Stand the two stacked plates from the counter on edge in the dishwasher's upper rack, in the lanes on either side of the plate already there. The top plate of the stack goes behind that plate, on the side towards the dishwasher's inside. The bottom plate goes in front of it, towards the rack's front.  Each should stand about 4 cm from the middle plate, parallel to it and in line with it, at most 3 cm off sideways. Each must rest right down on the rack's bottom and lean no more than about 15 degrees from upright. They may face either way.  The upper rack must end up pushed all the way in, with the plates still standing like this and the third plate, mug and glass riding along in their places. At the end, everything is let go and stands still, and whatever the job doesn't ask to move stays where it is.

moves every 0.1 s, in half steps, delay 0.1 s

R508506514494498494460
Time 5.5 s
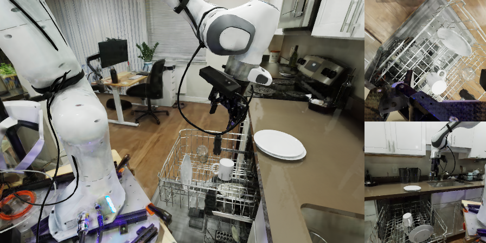C526 R533571387481597516450477583088e437463346

R519510526488496489460
R535520549475494478460
R546528566466494472460
R553532578462494465460
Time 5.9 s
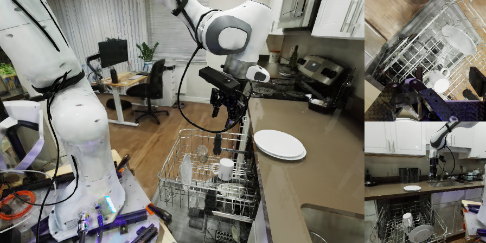C526 R535572390486599509446485583060e438463348

R556534583462494465466
R546524558472496475476
R551520555472496475485
R562518558470496471495
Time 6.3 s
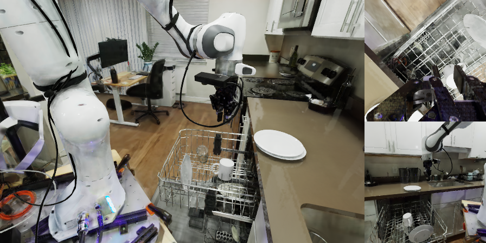C526 R540577401501600491442508581023e443463355

R553512547477498474500
R553516561474496474500
R559520567470496471500
R551514555478498476500
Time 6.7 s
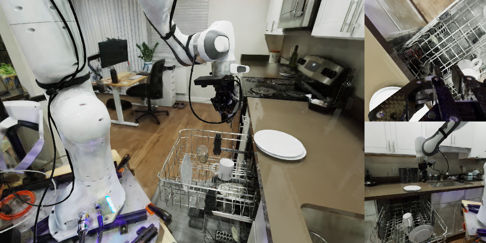C526 R547580408515596476442529576021e449464362

R553518566475496475500
R560520569470496471500
R550512554476498477500
R550516561472498475500
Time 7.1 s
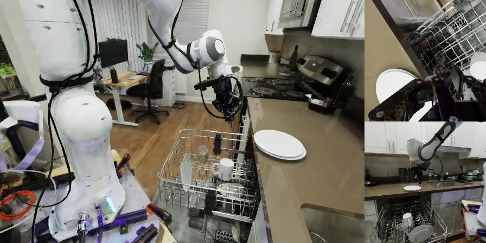C526 R552583416527590467443543570021e454466369

R556516564468498471500
R547508549473498476500
R550512561471498473500
R556514564468498471500
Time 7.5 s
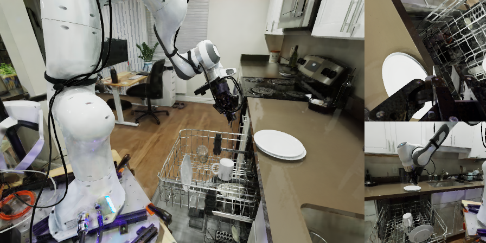C526 R557586425539581456447559561021e461471379

R549508552474500474500
R553514561471498473500
R559518564469498470500
R551510551474498474500
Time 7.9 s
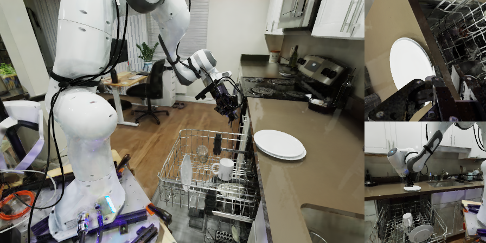C526 R562589432548571448452571552021e466477388

R555516553473498472500
R557516549473498472500
R559514548473498472500
R555518539478500476500
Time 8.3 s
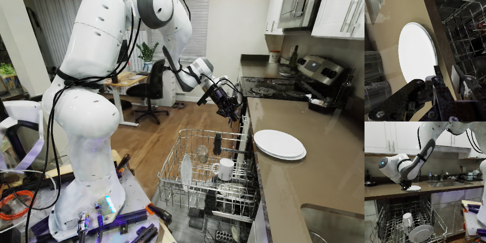C526 R569593439558556441460583539021e470487399

R550518528483500480500
R546514516487500482500
R540506511490500485500
R533500508492500486500
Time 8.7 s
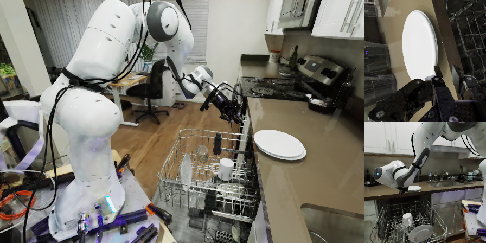C526 R574598442562549438464587533021e473494406

R529498508492502486500
R526496507492502486500
R524498508492500486500
R522498510493500488500
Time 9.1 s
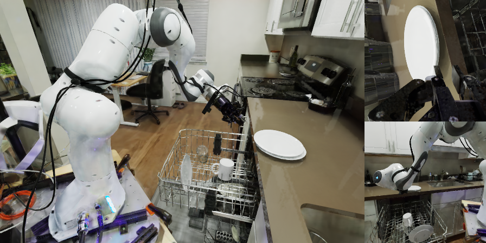C526 R577600442563545437467589531021e474498408

R517496508494500490500
R514490508496502490500
R510486505496502490500
R510484505497502492500
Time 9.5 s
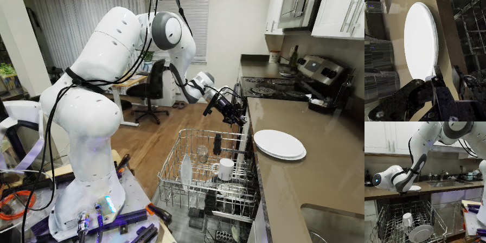C526 R578601443564544437467590529021e475500409

R509484504497502492500
R509486504497502492500
R507490503497500492500
R504494502
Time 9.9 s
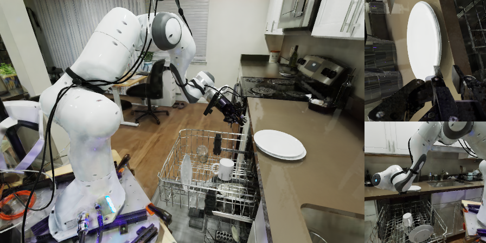C526 R578599443564542436469591529021e474500409

hold
hold
hold
hold
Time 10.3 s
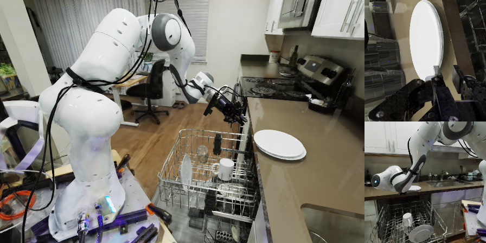C526 R579599443565540436471592528021e474501410

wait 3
R516512480
R533524463
R532526464
R537534461
R536538463505498504500
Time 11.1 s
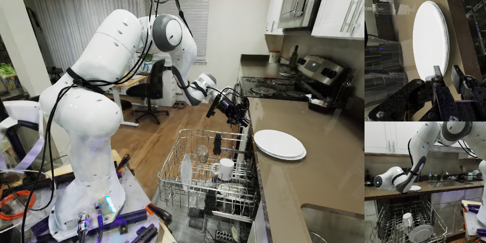C526 R582600439565538434473592527021e475502410

R535536466505498504500
R526530474505498504500
R522528479505496504500
R519526486505496504500
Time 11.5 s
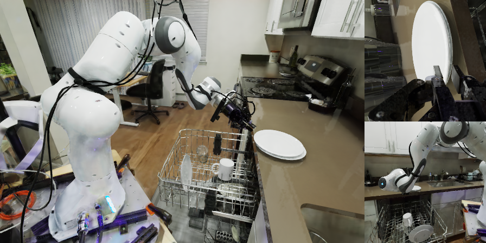C526 R587603434564538434473592527021e478503409

R518524487505496504500
R516522488507496503500
R516522488507496503500
R516522488507498503500
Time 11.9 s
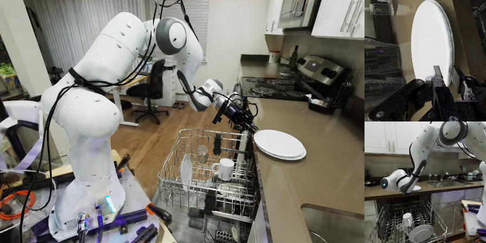C526 R590605431565538434473593526021e479504409

R514522489505498504500
R511518491505498504500
R510516494505496504500
R509514499505496504500
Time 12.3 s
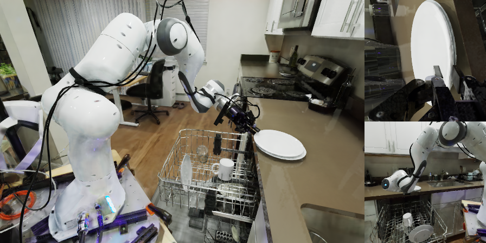C526 R591605429564538434473593526021e480505409

R507512500508496505500
R506514501506496506500
R504512500505496504500
R504512500505498504500
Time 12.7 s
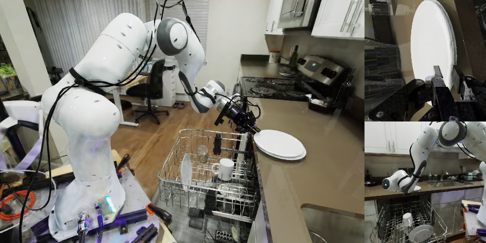C526 R591606430565538434473592527021e480505408

R503510498505498504500
R501508497
R498504497
R494502499
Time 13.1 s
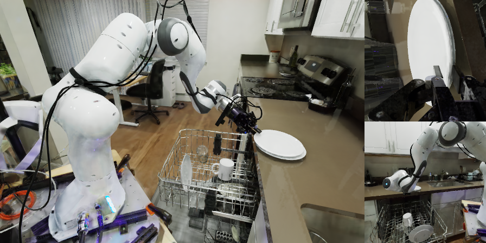C526 R592607430565540436471591529021e481505408

R493500500
R493498500
R494498499
R496496500
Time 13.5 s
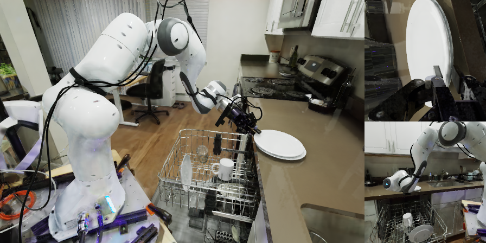C526 R592608429565541436471591529021e481505408

R497494499
R497494499
R499494498
R499496498
hold
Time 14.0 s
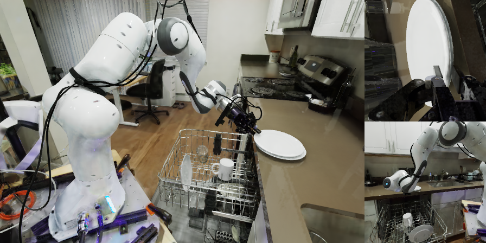C526 R592607430565541436471591529021e481504408

hold
hold
hold
R500500500500500500479
R500500500500500500479
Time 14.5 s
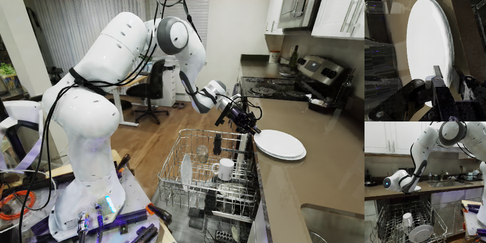C526 R592607429565541436471591529017e481504407

R500498500500500500483
R500498500500500500493
R490466504500498500495
R482434504501498502495
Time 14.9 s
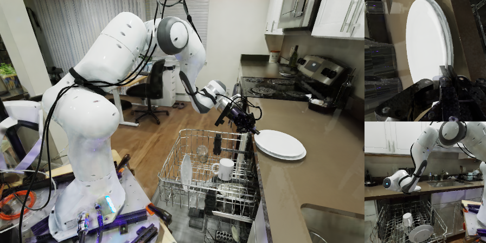C526 R591607429565541436471591529004e480503407

R455424511504494507495
R433422514507490512495
R412430515510486515495
R424450507507490512495
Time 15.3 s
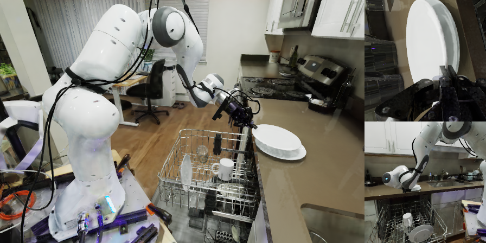C526 R585599433566546440466589530004e476495403

R419456503507490512495
R415462504508488514495
R408462508511486517495
R423464506508490514495
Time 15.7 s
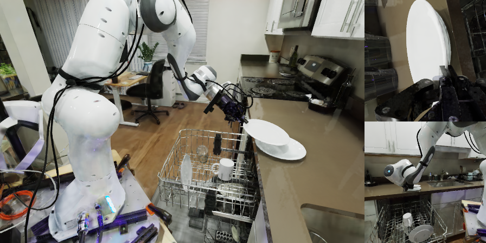C526 R576595435566552446459586532004e471486398

R422460507508490514495
R420458508510488515495
R410458511511486517495
R429462507508490514495
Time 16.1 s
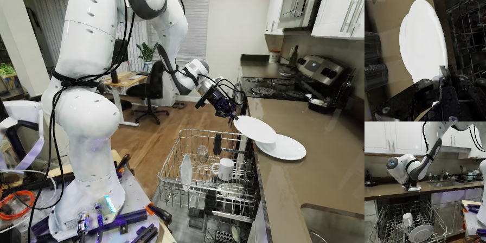C526 R563591437565560454450580533004e464478391

R423464506512490519495
R419468506514488526495
R428472505514488526495
R427474501517488532495
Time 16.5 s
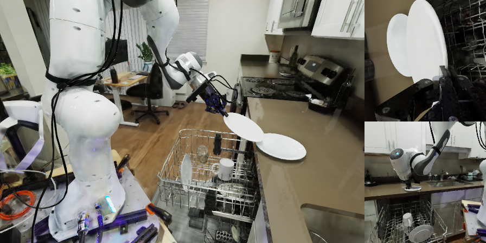C526 R551588439561570462439572534004e458472383

R428480498521486537495
R430488494522486543495
R436490493522486547495
R444494490522488547495
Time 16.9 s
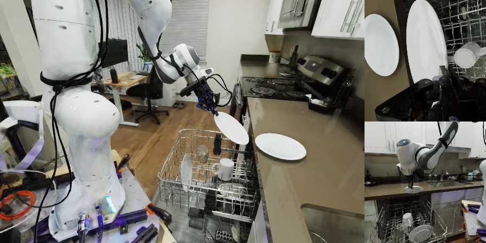C526 R539588439546584473423554535004e452467375

R451496493522488547495
R456502494524488546495
R459504495524488546495
R465506496524490546495
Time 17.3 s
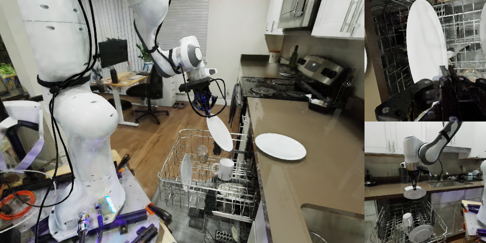C526 R530590437524596484410528534004e450465369

R469506496524490546495
R472508496524490546495
R472508496522490547495
R469506496520490547495
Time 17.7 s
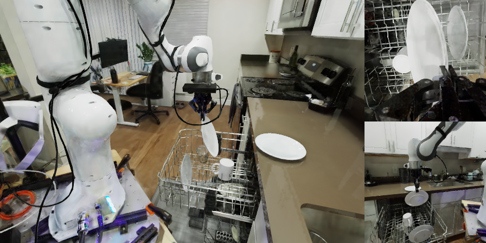C526 R525592436503600494405505532004e450465367

R474504500517492542495
R483504506515494535495
R496500512511496526495
R501498516509496522495
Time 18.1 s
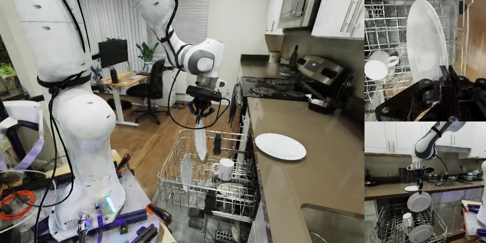C526 R518594433484599502405484527004e451465367

R503498517509498522495
R502498518510498524495
R503498517511498526495
R505498516510498524495
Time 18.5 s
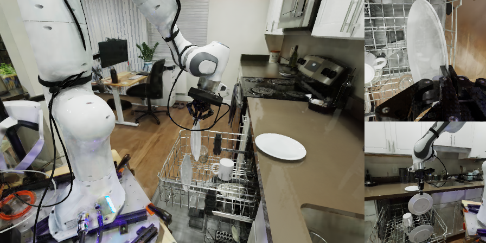C526 R515596432474596505407473524004e453466368

R512496519507498519495
R515494521505500511495
R518490522503500508495
R517488523504502507495
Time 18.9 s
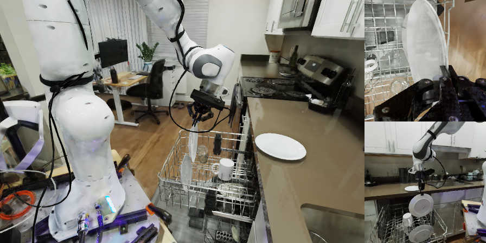C526 R514597431469595506408468522004e454466369

R515488521504502507495
R515488521504502507495
R516490518
R516494514
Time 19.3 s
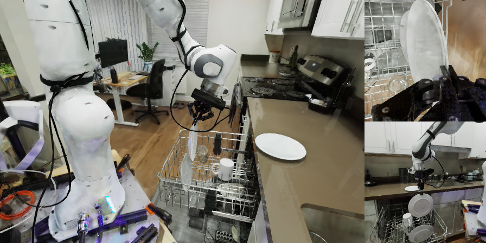C526 R515596433466594508409465522004e456467370

R511498510
R503500505
hold
R496500500
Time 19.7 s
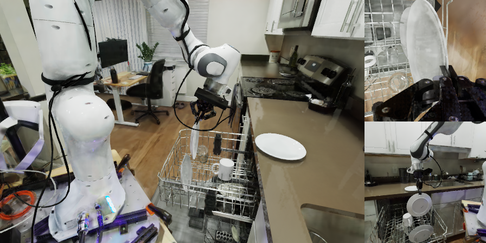C526 R517595434466593508409465522004e457468371

R494498499
R496498500
R496498498
R496498498
R498498497
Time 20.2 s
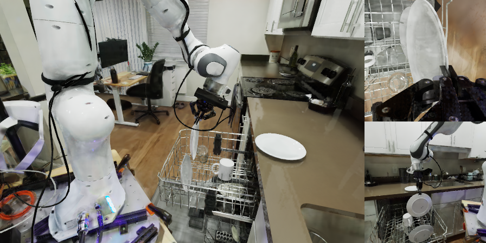C526 R517595434466593508409465522004e457468371

R498498497
R498498497
R496498498
R496498498
R496498498
R496498498
R496498498
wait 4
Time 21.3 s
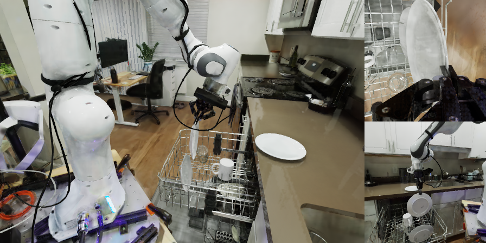C526 R516595434466593508409465522004e457467371

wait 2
R503532501
R504562500499502498495
R507562500
R511582503
R515594505499500498495
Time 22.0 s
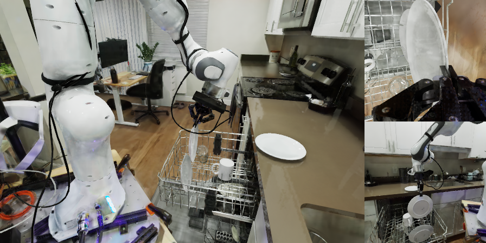C526 R515601433466594508409465524004e459468373

R516600507
R516610507
R517614508
R517600508
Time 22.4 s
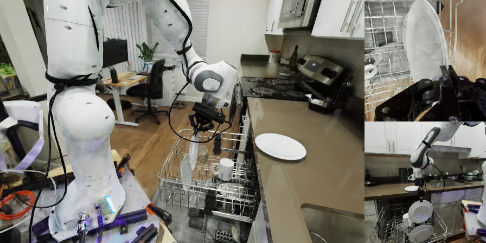C526 R516614432466594508410465525004e464472378

R520600509
R522602510
R523582514
R527586514
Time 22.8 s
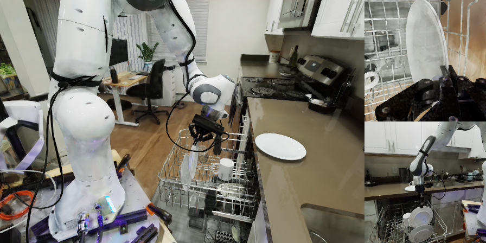C526 R516625432466594507409466525004e469476383

R531590511
R531592511
R528596511
R522592512503500498495
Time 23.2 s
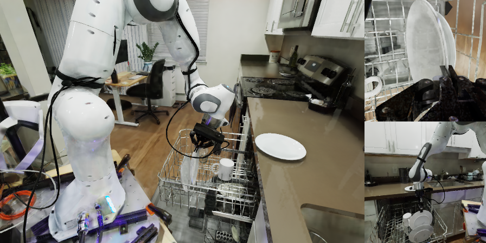C526 R518635431467594507409466525004e474482388

R516584514
R511564514
R505552516502498496495
R501544516502498492495
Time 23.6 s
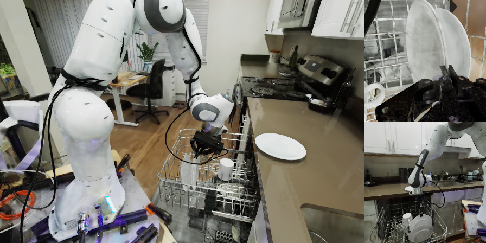C526 R518645431468594506409467525004e479487392

R496540517502498492495
R496534512500498493495
R493532507500500493495
R490528506499500491495
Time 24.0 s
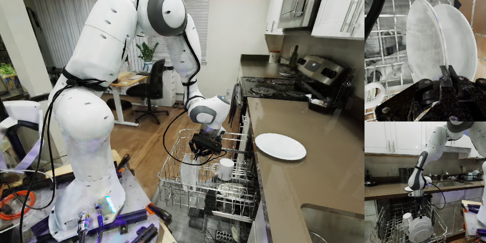C526 R518648433471595506408470524004e479489394

R487528506499500491495
R485528507498500489495
R485528507498502489495
R489524505499502494495
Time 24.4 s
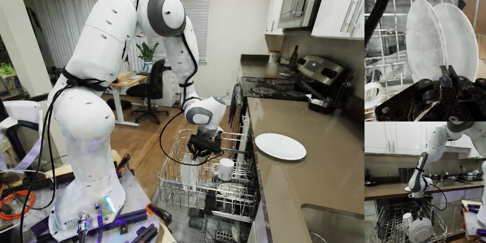C526 R516649434474596506407473524004e479489395

R492520503
R497518502
R498516501
R498516501
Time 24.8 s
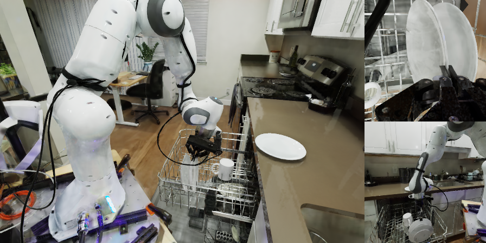C526 R516650434476597506406475524004e478490396

R498516501
R498512501
R499506503
R501502502
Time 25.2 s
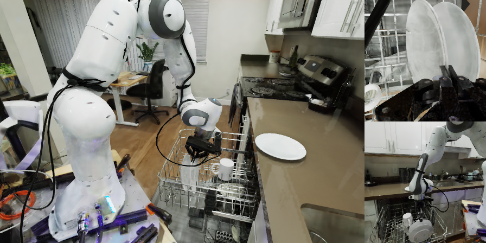C526 R515652434477597505406476525004e479490396

hold
hold
hold
hold
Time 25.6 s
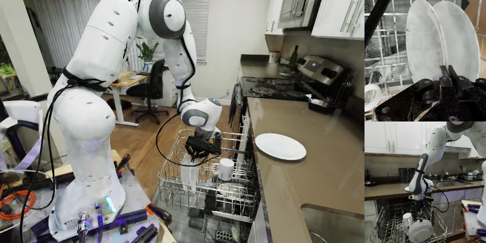C526 R515652434476597506406476525004e479490396

hold
hold
R496502500500500500517
R489502502500500500517
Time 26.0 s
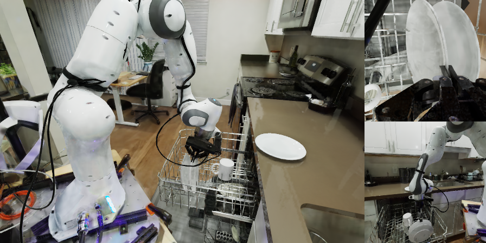C526 R515652434476597506406476525005e479490396

R497466499499498498515
R507432496499498498506
R511386488498496489500
R508346476497492483500
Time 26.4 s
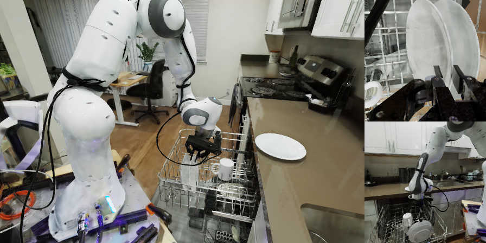C526 R518648435479597506406478525021e476487394

R492322465496486474500
R473358468496488482500
R459360462495486477500
R457360454494484471500
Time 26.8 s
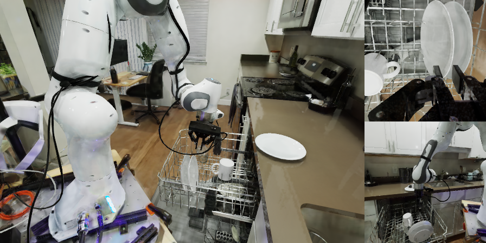C526 R522629434490599505403489520021e466476386

R463348448494482461500
R466338450496482453500
R468336452498482452500
R477350455500484451500
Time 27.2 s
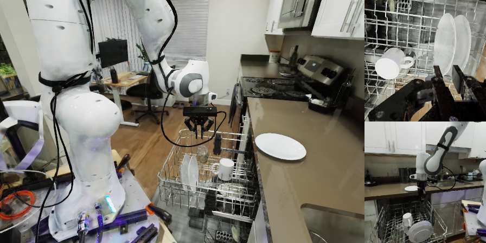C526 R521609428510599499401510511021e452467370

R487364454500486451500
R506390454496490448500
R522408453492494449500
R540436458490500447500
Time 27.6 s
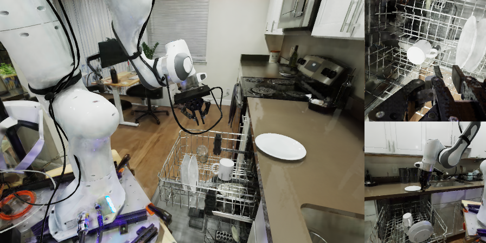C526 R524588424539592501408539503021e437462352

R556456465490504447500
R573486473490508450500
R584508483491512451500
R574516494494510464500
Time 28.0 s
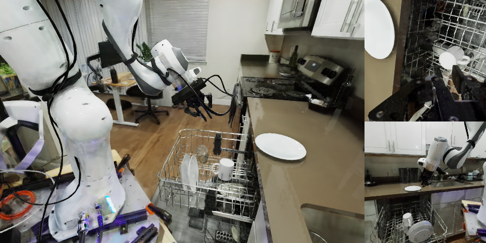C526 R532583419562578496422562503021e434463353

R582528507494512468500
R589536515494514468500
R598544517495514465500
R602552519495514465500
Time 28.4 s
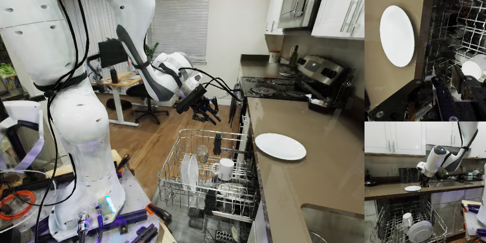C526 R542587419574567490433574506021e443464361

R603556521495514465500
R601554522495514465500
R580542523497510473500
R570536525497508476500
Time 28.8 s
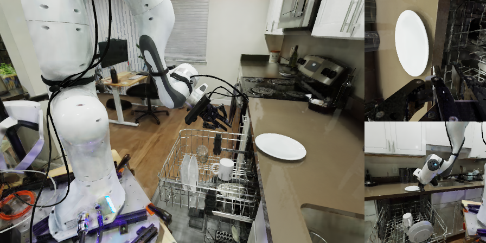C526 R553594419581556483444582508021e454467370

R561526523498506478500
R555518520498504478500
R548514520496502479500
R541512517497502480500
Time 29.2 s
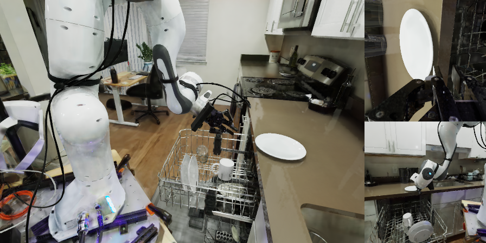C526 R561599420584550479451587510021e464471377

R534508517497502483500
R531506516498502485500
R530502514498500485500
R529502512498500485500
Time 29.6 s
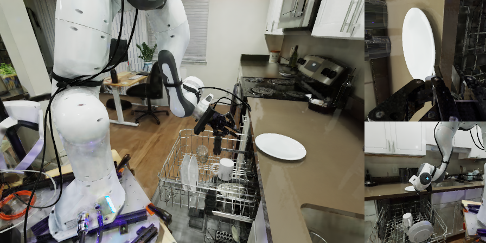C526 R565602421586545477456589511021e468475381

R528502511498500485500
R524498511497500488500
R518496510496498490500
R514492510496498490500
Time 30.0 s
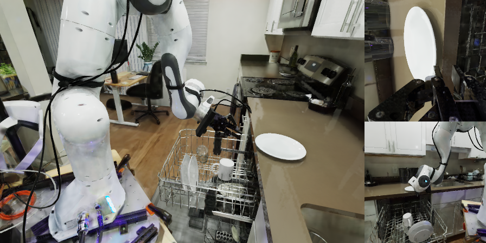C526 R567603421587543476458590511021e470477382

R513490509496498490500
R510488508496498490500
R510490508497498492500
R507492507499498494500
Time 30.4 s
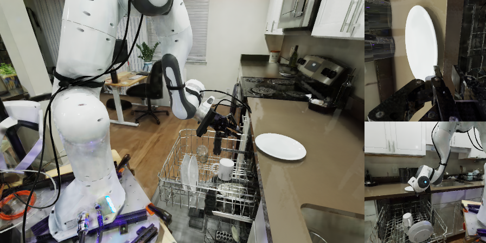C526 R568603421588542476460591511021e471477383

R507496503
R504498500
hold
hold
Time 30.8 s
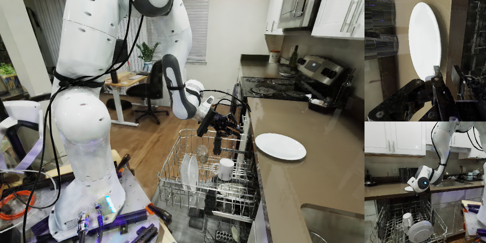C526 R569602422589539476462592510021e470477384

hold
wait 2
R525506494500500504500
R550510485504500510500
R567520482502500511500
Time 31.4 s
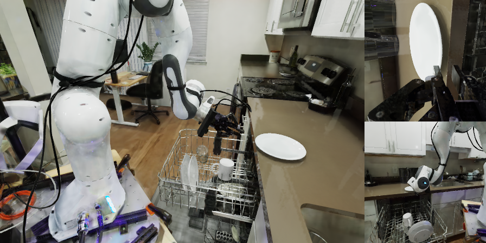C526 R570602422589539476462592510021e471478384

R568530481502498511500
R560534483500498512500
R544534491499498510500
R536530497499498510500
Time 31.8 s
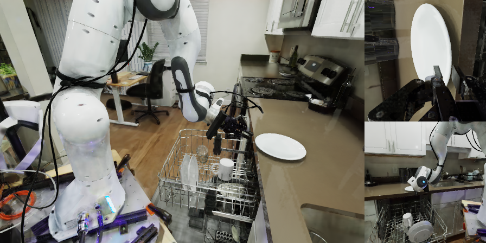C526 R579604418588541476461591512021e475480384

R529526501499496510500
R526522500501496509500
R519518500500496507500
R518516498500496507500
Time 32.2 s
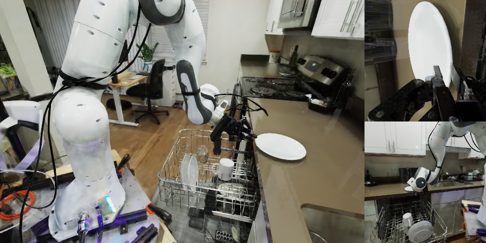C526 R583606418588541476461591512021e478482385

R515516498500498507500
R517516497501498509500
R515516498501498509500
R513516499501498509500
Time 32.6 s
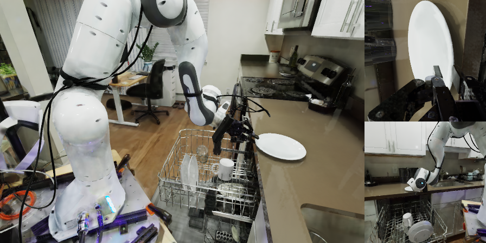C526 R585607417588541476461591511021e479484385

R512516497500496507500
R508514497500496507500
R507512496500498507500
R505512497501498509500
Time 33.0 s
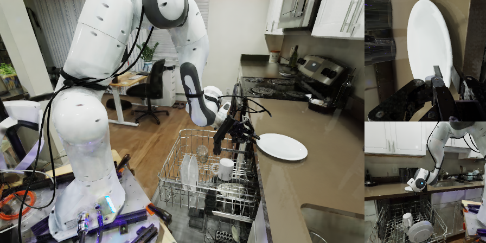C526 R586608417588541476461591511021e480484385

R504510500501498509500
R503508501501498509500
R502506499500498507500
hold
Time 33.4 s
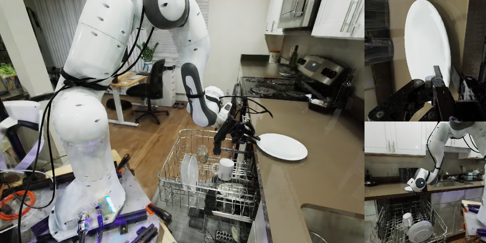C526 R587609417587543477458590512021e481484385

hold
hold
R498498504
hold
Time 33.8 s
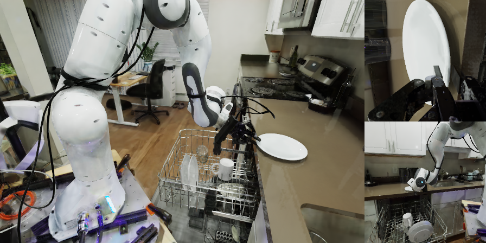C526 R587609417587544477457590511021e481484384

hold
hold
hold
R499498498500502500479
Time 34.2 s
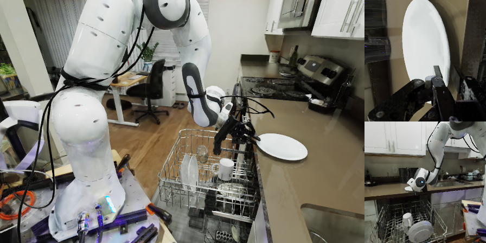C526 R587609417587544477457590511021e481484384

R499498498500502500479
R499496498500502500482
R499496498500502500492
R479472501501502502500
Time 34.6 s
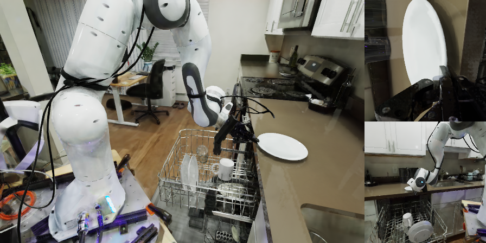C526 R587609417587544477457590511004e481484384

R459448507501502506500
R435438513504500510500
R412434515503498512496
R400434513504498514496
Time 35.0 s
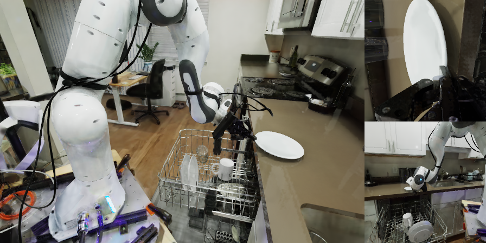C526 R582606420584550477452587513004e477481382

R421446502501498509496
R420446500503500508496
R416448501501500509496
R404446506503500512496
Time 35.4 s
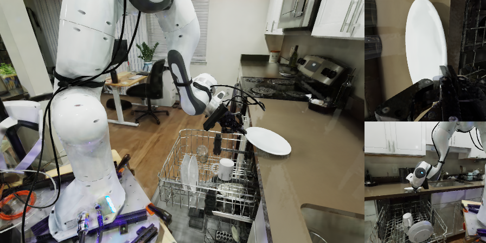C526 R572601423580556479446583514004e471475379

R425452504501498506496
R422448504503498508496
R417448503502498511496
R406448504504500514496
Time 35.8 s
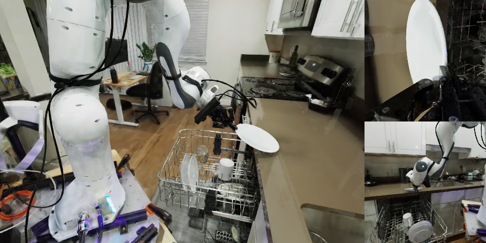C526 R561598425576562480440579516004e463471376

R426452502503500508496
R421456502503498512496
R414460502506498520496
R412466503505498523496
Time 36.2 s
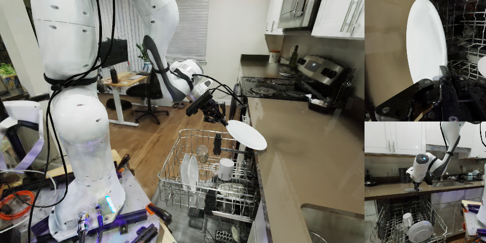C526 R549594429569570482432571518004e455467371

R406466504506498529496
R401470508508498535496
R400476506511498540496
R403482507512498542496
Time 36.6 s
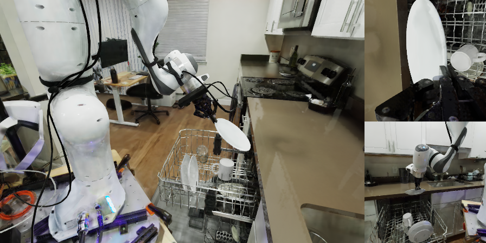C526 R538592431556582484421558521004e449465368

R408488503513498544496
R412494503513498544496
R417498503511498545496
R421502502513498546496
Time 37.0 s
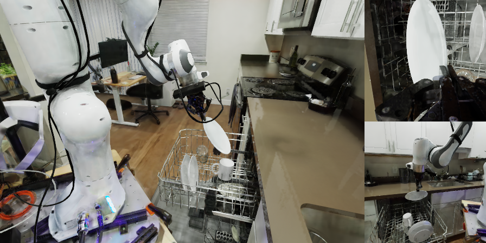C526 R524591435531595492408532524004e443464364

R420504500511498547496
R421504498509498549496
R419504499509498549496
R421502505509498549496
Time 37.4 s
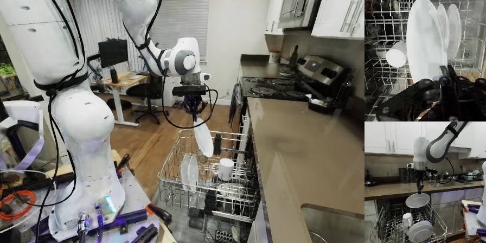C526 R514594436507600499403507525004e443463363

R425498509508498547496
R434498511508498542496
R445498511506498536496
R462500507503498527496
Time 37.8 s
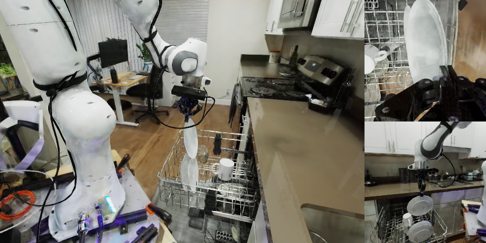C526 R505594437488599505404487524004e443463362

R467502507500498523496
R468502506499498522496
R467502507499500522496
R469502507499500522496
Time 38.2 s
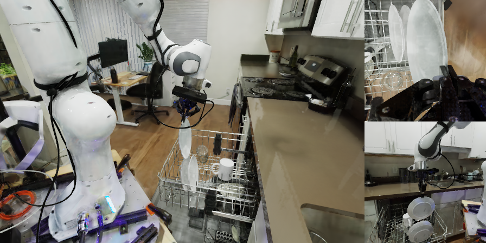C526 R501595438478597508405477523004e445464363

R469500507499500522496
R469500507500500523496
R473500505500500519496
R479498504500500514496
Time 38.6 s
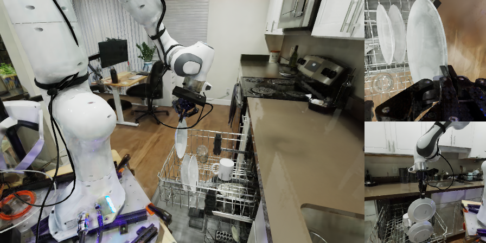C526 R498595439471595509407470522004e446464364

R482498502497500511496
R485496502496500509496
R487494501495500508496
R487494501495500508496
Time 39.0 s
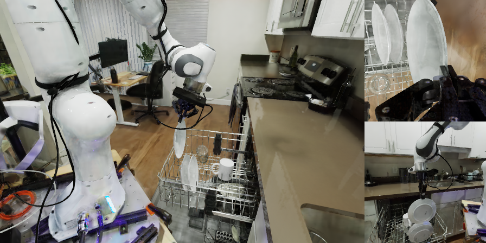C526 R498595439469595510408468522004e447464365

R486496500495500508496
R488496500497500507496
R493498500
hold
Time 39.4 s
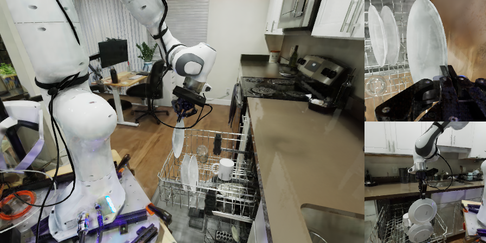C526 R496595439466594508409465521004e447464365

hold
hold
hold
hold
R503530501
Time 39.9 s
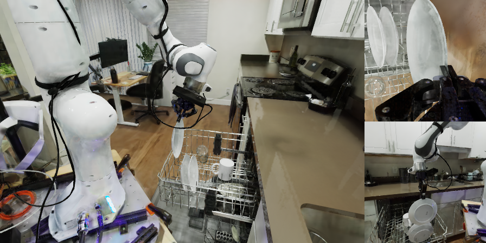C526 R496595439466594508409465522004e448464366

R504560500
R506566501501498497496
R512586500
R513596499503496493496
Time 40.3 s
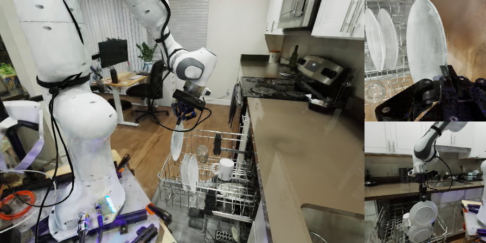C526 R496602439465593507410464524004e451466370

R513602499503494493496
R514608496504494495496
R516610495504494495496
R517598497504494495496
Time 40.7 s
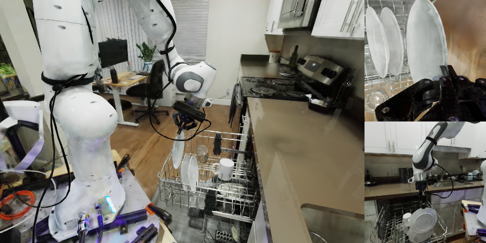C526 R497616438465593508410464524004e457470378

R521596499503494493496
R522596501504494495496
R519578504504496495496
R520580502504496495496
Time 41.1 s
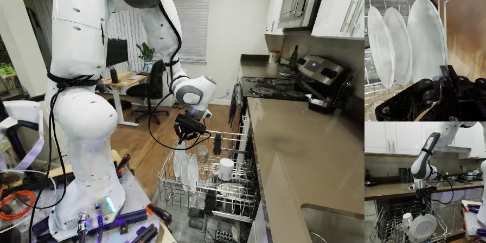C526 R498627438465593507410464524004e463474384

R523582500504496495496
R521562499506494494496
R518560498504494495496
R513558499505496497496
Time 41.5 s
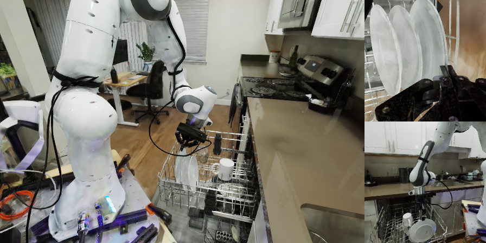C526 R500638438465594506409465523004e469481391

R510544501507496496496
R504544502506496494496
R501540502505496492496
R498536501504496491496
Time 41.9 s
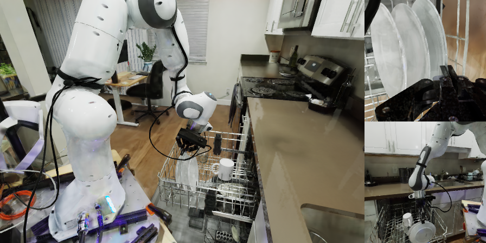C526 R500644438465594507409465524004e472484394

R498528501504494491496
R497522499504494491496
R496518500504496491496
R493518500503496489496
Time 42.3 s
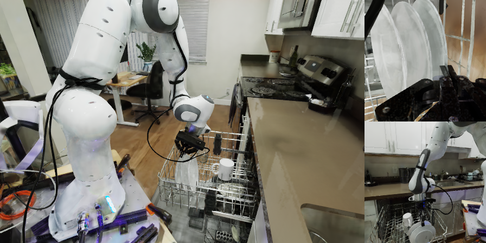C526 R499648438467594506409467524004e474486396

R490518499501496487496
R486518497501494487496
R487514494503496489496
R489508490501496490496
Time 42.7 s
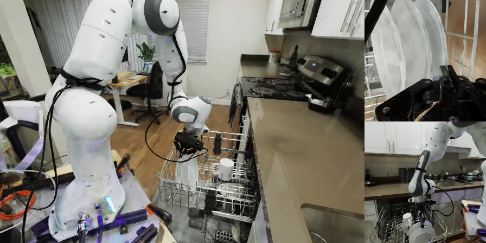C526 R498650440470595506408469523004e474488397

R495504484502496492496
R497504483502496492496
R497504483502496492496
R497504483502496492496
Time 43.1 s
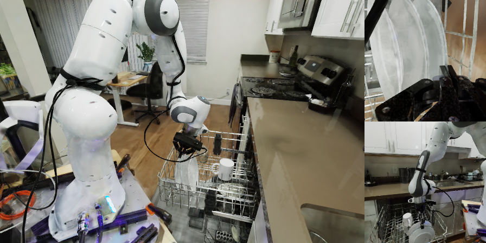C526 R498650441470595507408470523004e473488398

R499504484500496493496
R500504486500496496496
R503502486
R504502488
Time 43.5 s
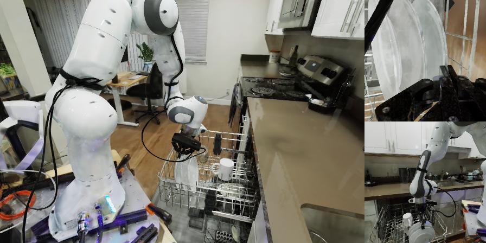C526 R497650440472596507407472522004e473487398

R504502488
R505502490
R505502490
R505502490
R500502493499500498514
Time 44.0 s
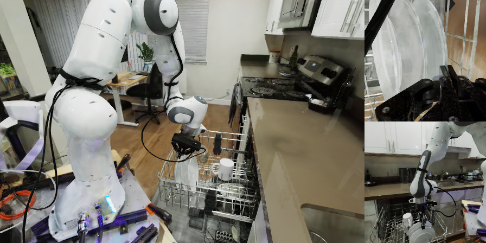C526 R497650440473596507406472521004e473487398

R496502493499500498510
R491472496499500498509
R488442503
R467434526499502494500
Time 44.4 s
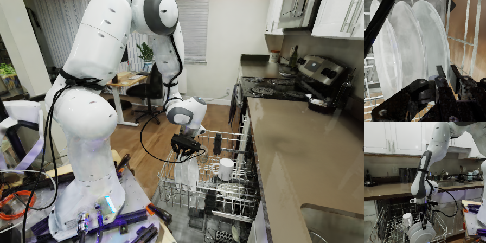C526 R496650438474596506406473521014e471486397

R441436542497502488500
R432448542494502487500
R424472548494502483500
R424490548492504479500
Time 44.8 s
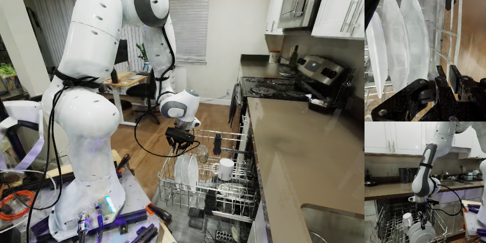C526 R489644445479598506405479521014e464482397

R426502548492506479500
R428516550492506476500
R433528551491506475500
R443536548491506475500
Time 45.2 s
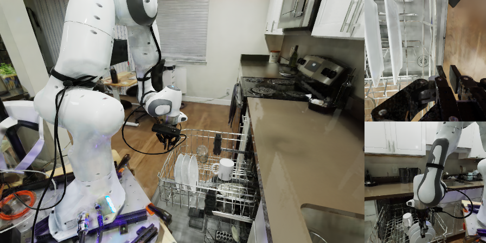C526 R477644452491600503403490523014e454482403

R457558541491504475500
R475570535491504475500
R490576532492504476500
R502562529494504483500
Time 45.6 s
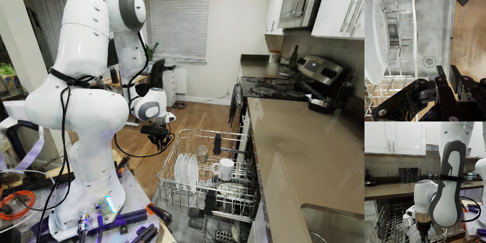C526 R470650455501600500403501524014e444486410

R511558526496504486500
R517550523497504488500
R517546520496504490500
R514540519497502492500
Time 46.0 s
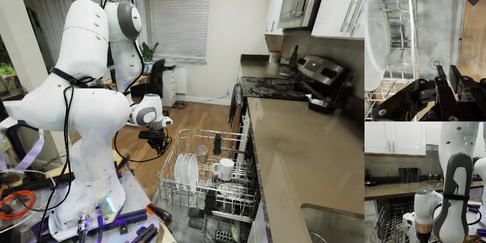C526 R470658455508600498403508524014e439493417

R508536521497502492500
R507532519499502494500
R506530520499502494500
R506530520499502494500
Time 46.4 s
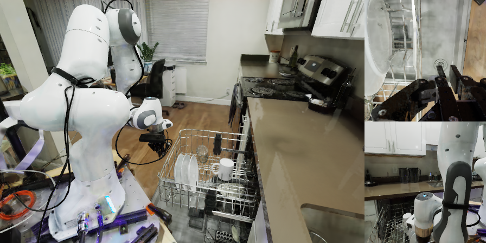C526 R471662455510599497404511524014e438497420

R507528519499502494500
R504524518
R504518518
R502514518
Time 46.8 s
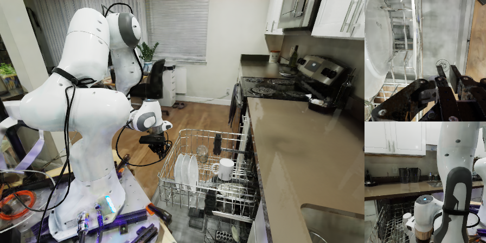C526 R472664455512599496404513524014e437500422

R502510518
R502508518
R500508514
R498506508
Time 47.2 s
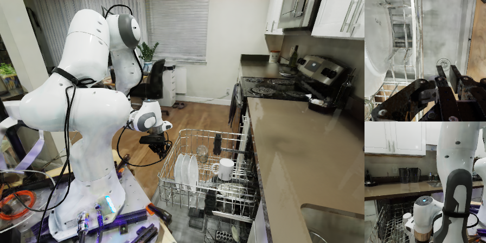C526 R472665457513599497404514525014e436501422

R499506503
hold
hold
R498498497
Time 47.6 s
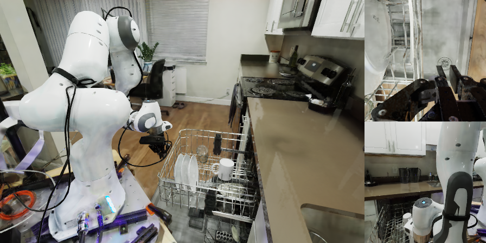C526 R472666458514599497404515525014e435502423

R496496498
R496496498
R497496499
R499496498
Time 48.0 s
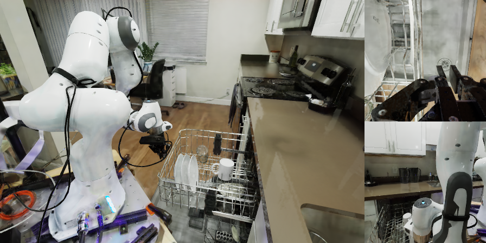C526 R472666458514599496404514525014e435502423

R499496498
R499496498
R499496498
R499496498
R499496498
R499496498
R499496498
R499496498
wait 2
R500498496
R500500496
R516500492500500500486
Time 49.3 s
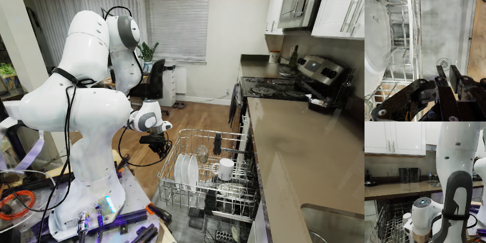C526 R472666458513599496404514525014e435502423

R533500489500500500486
R540498489502500499489
R540498489
R533498493
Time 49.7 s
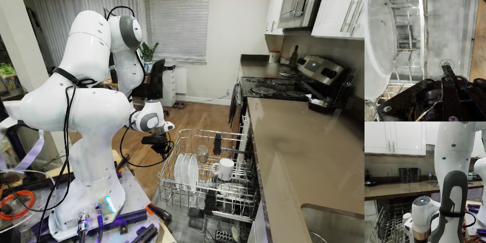C526 R477666456513599495405514527000e438502423

R527500497501496497500
R525500499502496496500
R533500496501496494500
R543500494500496493500
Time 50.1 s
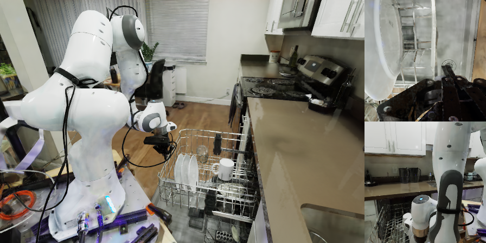C526 R478666455513599495405514527000e440502422

R553500490499496491500
R573500485499496487500
R593502479498498482500
R616502475498498478500
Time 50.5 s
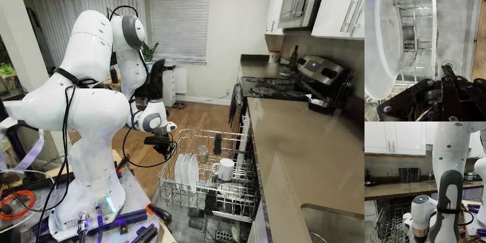C526 R479666455514599495404515526000e440502423

R635502470496498474500
R648504469496498472500
R657504468496498472500
R646506473497496473500
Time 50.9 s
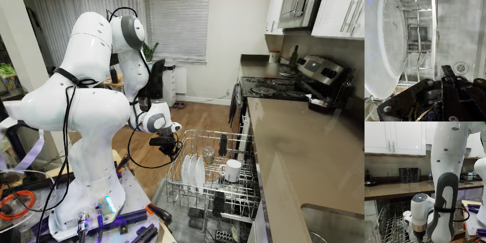C526 R489665451519598492406520526000e440503423

R647506472497496473500
R647506472498496471500
R648508473498496471500
R652508471498494471500
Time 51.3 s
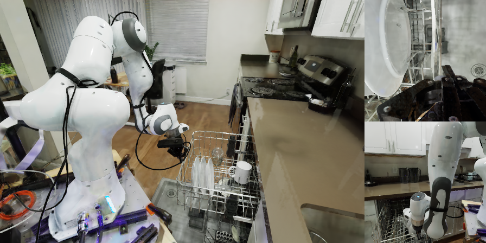C526 R504665447527596490408529526000e442507425

R656506471495494470500
R656506471496494472500
R658506470495494470500
R660506469495494470500
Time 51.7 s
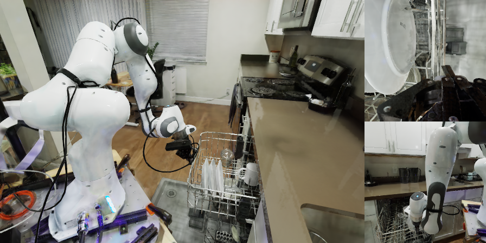C526 R516665444533594488410535525000e443511427

R658506470495494470500
R658506470496494472500
R660506469496494472500
R658506470496492472500
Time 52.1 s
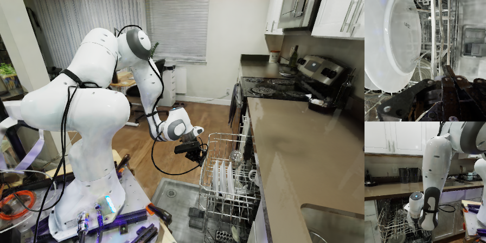C526 R532666440542590486414544525000e446518429

R659506471495492470500
R659506471495492470500
R656504473495492470500
R656504473495492470500
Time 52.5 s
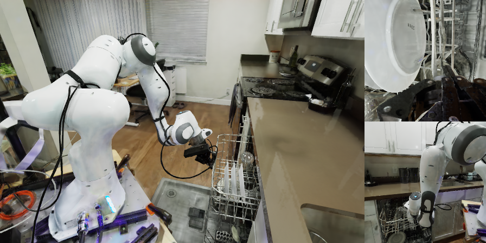C526 R546666436548586484418551524000e450524431

R657502475495490470500
R655500476495490470500
R656500478495490470500
R657500475495490470500
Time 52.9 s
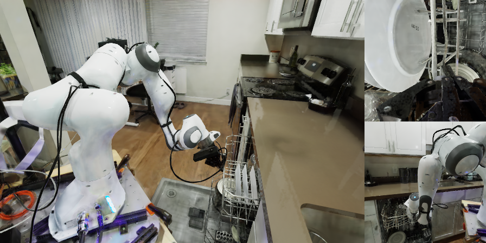C526 R559666432554582482421557523000e454531431

R641500480495490473500
R635500482496490474500
R624500484497490476500
R604500489498490478500
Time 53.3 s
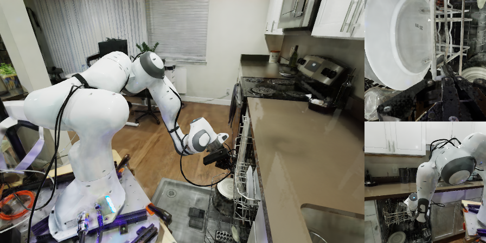C526 R574666428561577480426564521000e459540431

R596500492498490482500
R590500493499492484500
R584500495500492486500
R572500498499492487500
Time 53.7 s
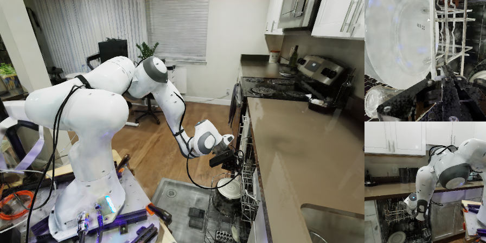C526 R580666427563575480428566521000e461543430

R567500498499490487500
R564500500499490487500
R561500500500490488500
R559500501500490488500
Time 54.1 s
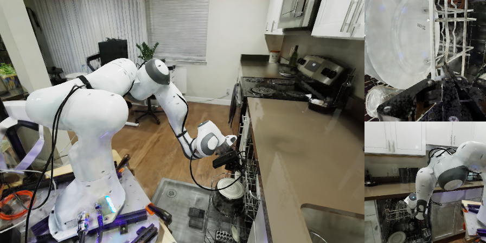C526 R584666425564574479429567521000e464545429

R558500502498490489500
R555500501498490489500
R553500502498490489500
R552500503499492491500
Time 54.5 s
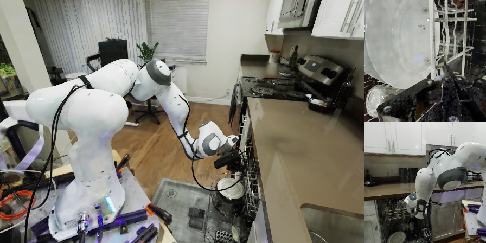C526 R586666425564574479429568521000e465546429

R552500503499492491500
R552500503499492491500
R550500501499492491500
R548502498499492491500
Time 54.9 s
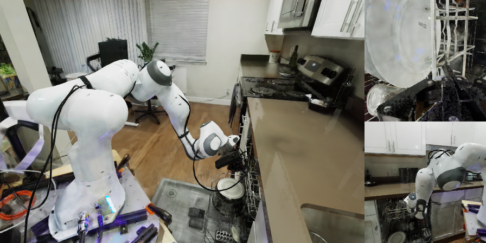C526 R587666425565573480429568521000e465546429

R548502498499492491500
R548502498499492491500
R548502498499492491500
R548502498499492491500
R548502498499492491500
R548502498499492491500
R548502498499492491500
R518502503499492491500
R489500509499492491500
R476500510499492491500
R447494517499492491500
R421488524499492491500
R420486527502494492500
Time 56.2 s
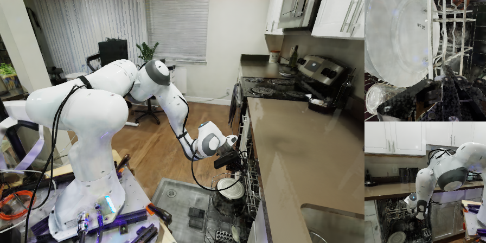C526 R584666425565573479430569519000e462546430

R408466530503496493500
R403448530503496493500
R399428530504496495500
R395416532504498495500
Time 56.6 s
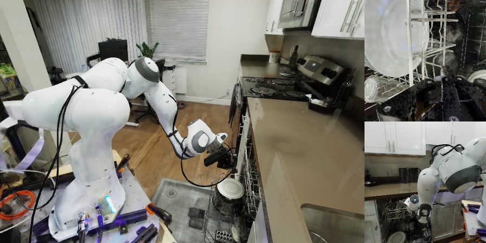C526 R571662429567571480431570517000e449542433

R421434524505498497500
R447456514
R473478503
R491490501
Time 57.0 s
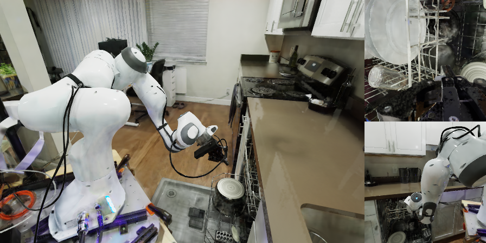C526 R561654431567571481431570517000e439535434

R498494504
R497498511
R499498513
R497498514
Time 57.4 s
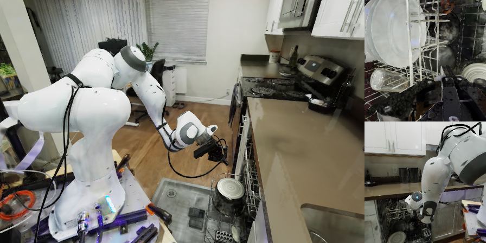C526 R561653431568571480431570519000e439534434

R497500511
R499502506
hold
hold
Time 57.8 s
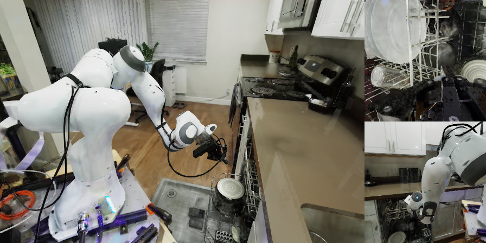C526 R561653432568571482432571519000e438534434

R502502496
R502502496
R503502498
hold
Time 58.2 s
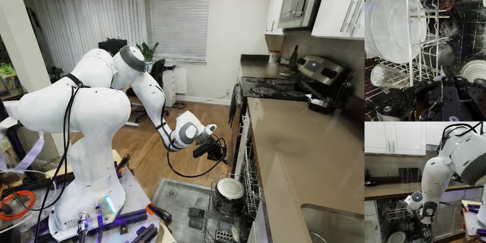C526 R561653432568571482431571518000e438534434

hold
hold
hold
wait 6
R500502504500500500540
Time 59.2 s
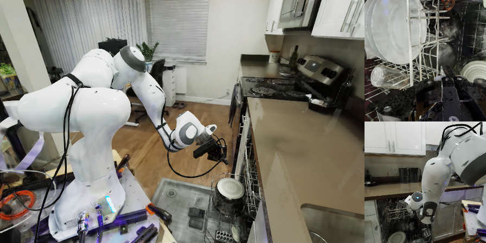C526 R561653432568571482431571518000e439534434

R499502503500500500540
R500502504500500500540
R501502502500500500540
R501500502500500500540
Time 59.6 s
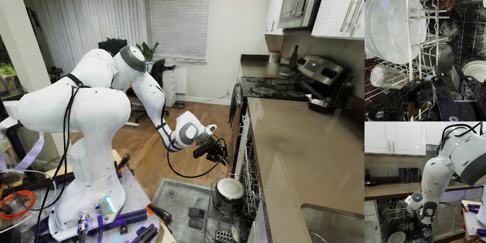C526 R561653432568571482431571518026e438534434

R500500500500500500540
R500500500500500500540
R500500500500500500539
R500500500500500500530
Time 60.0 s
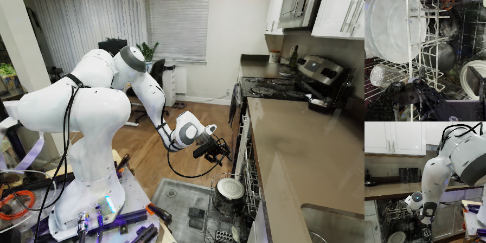C526 R561653432568571482431571518063e438535434

R500500500500500500520
R500500500500500500511
hold
hold
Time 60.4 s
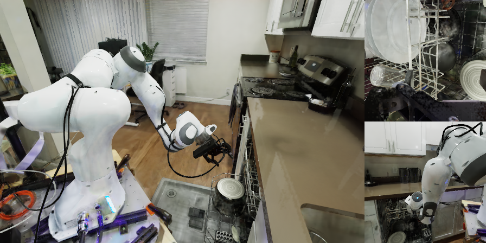C526 R561653432568571482431571518088e438535434

hold
hold
hold
hold
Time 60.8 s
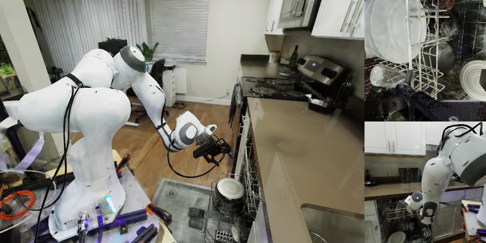C526 R561653432568571482431571518088e438535434

hold
hold
hold
hold
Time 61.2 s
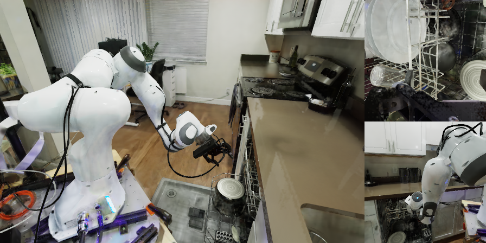C526 R561653432568571482431571518088e438535434

hold
hold
hold
hold
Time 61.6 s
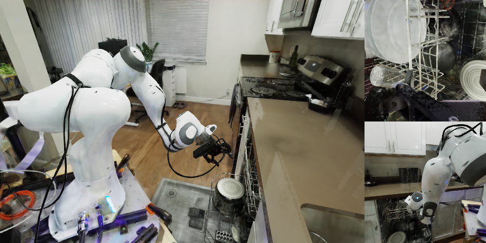C526 R561653432568571482431571518088e438535434

done
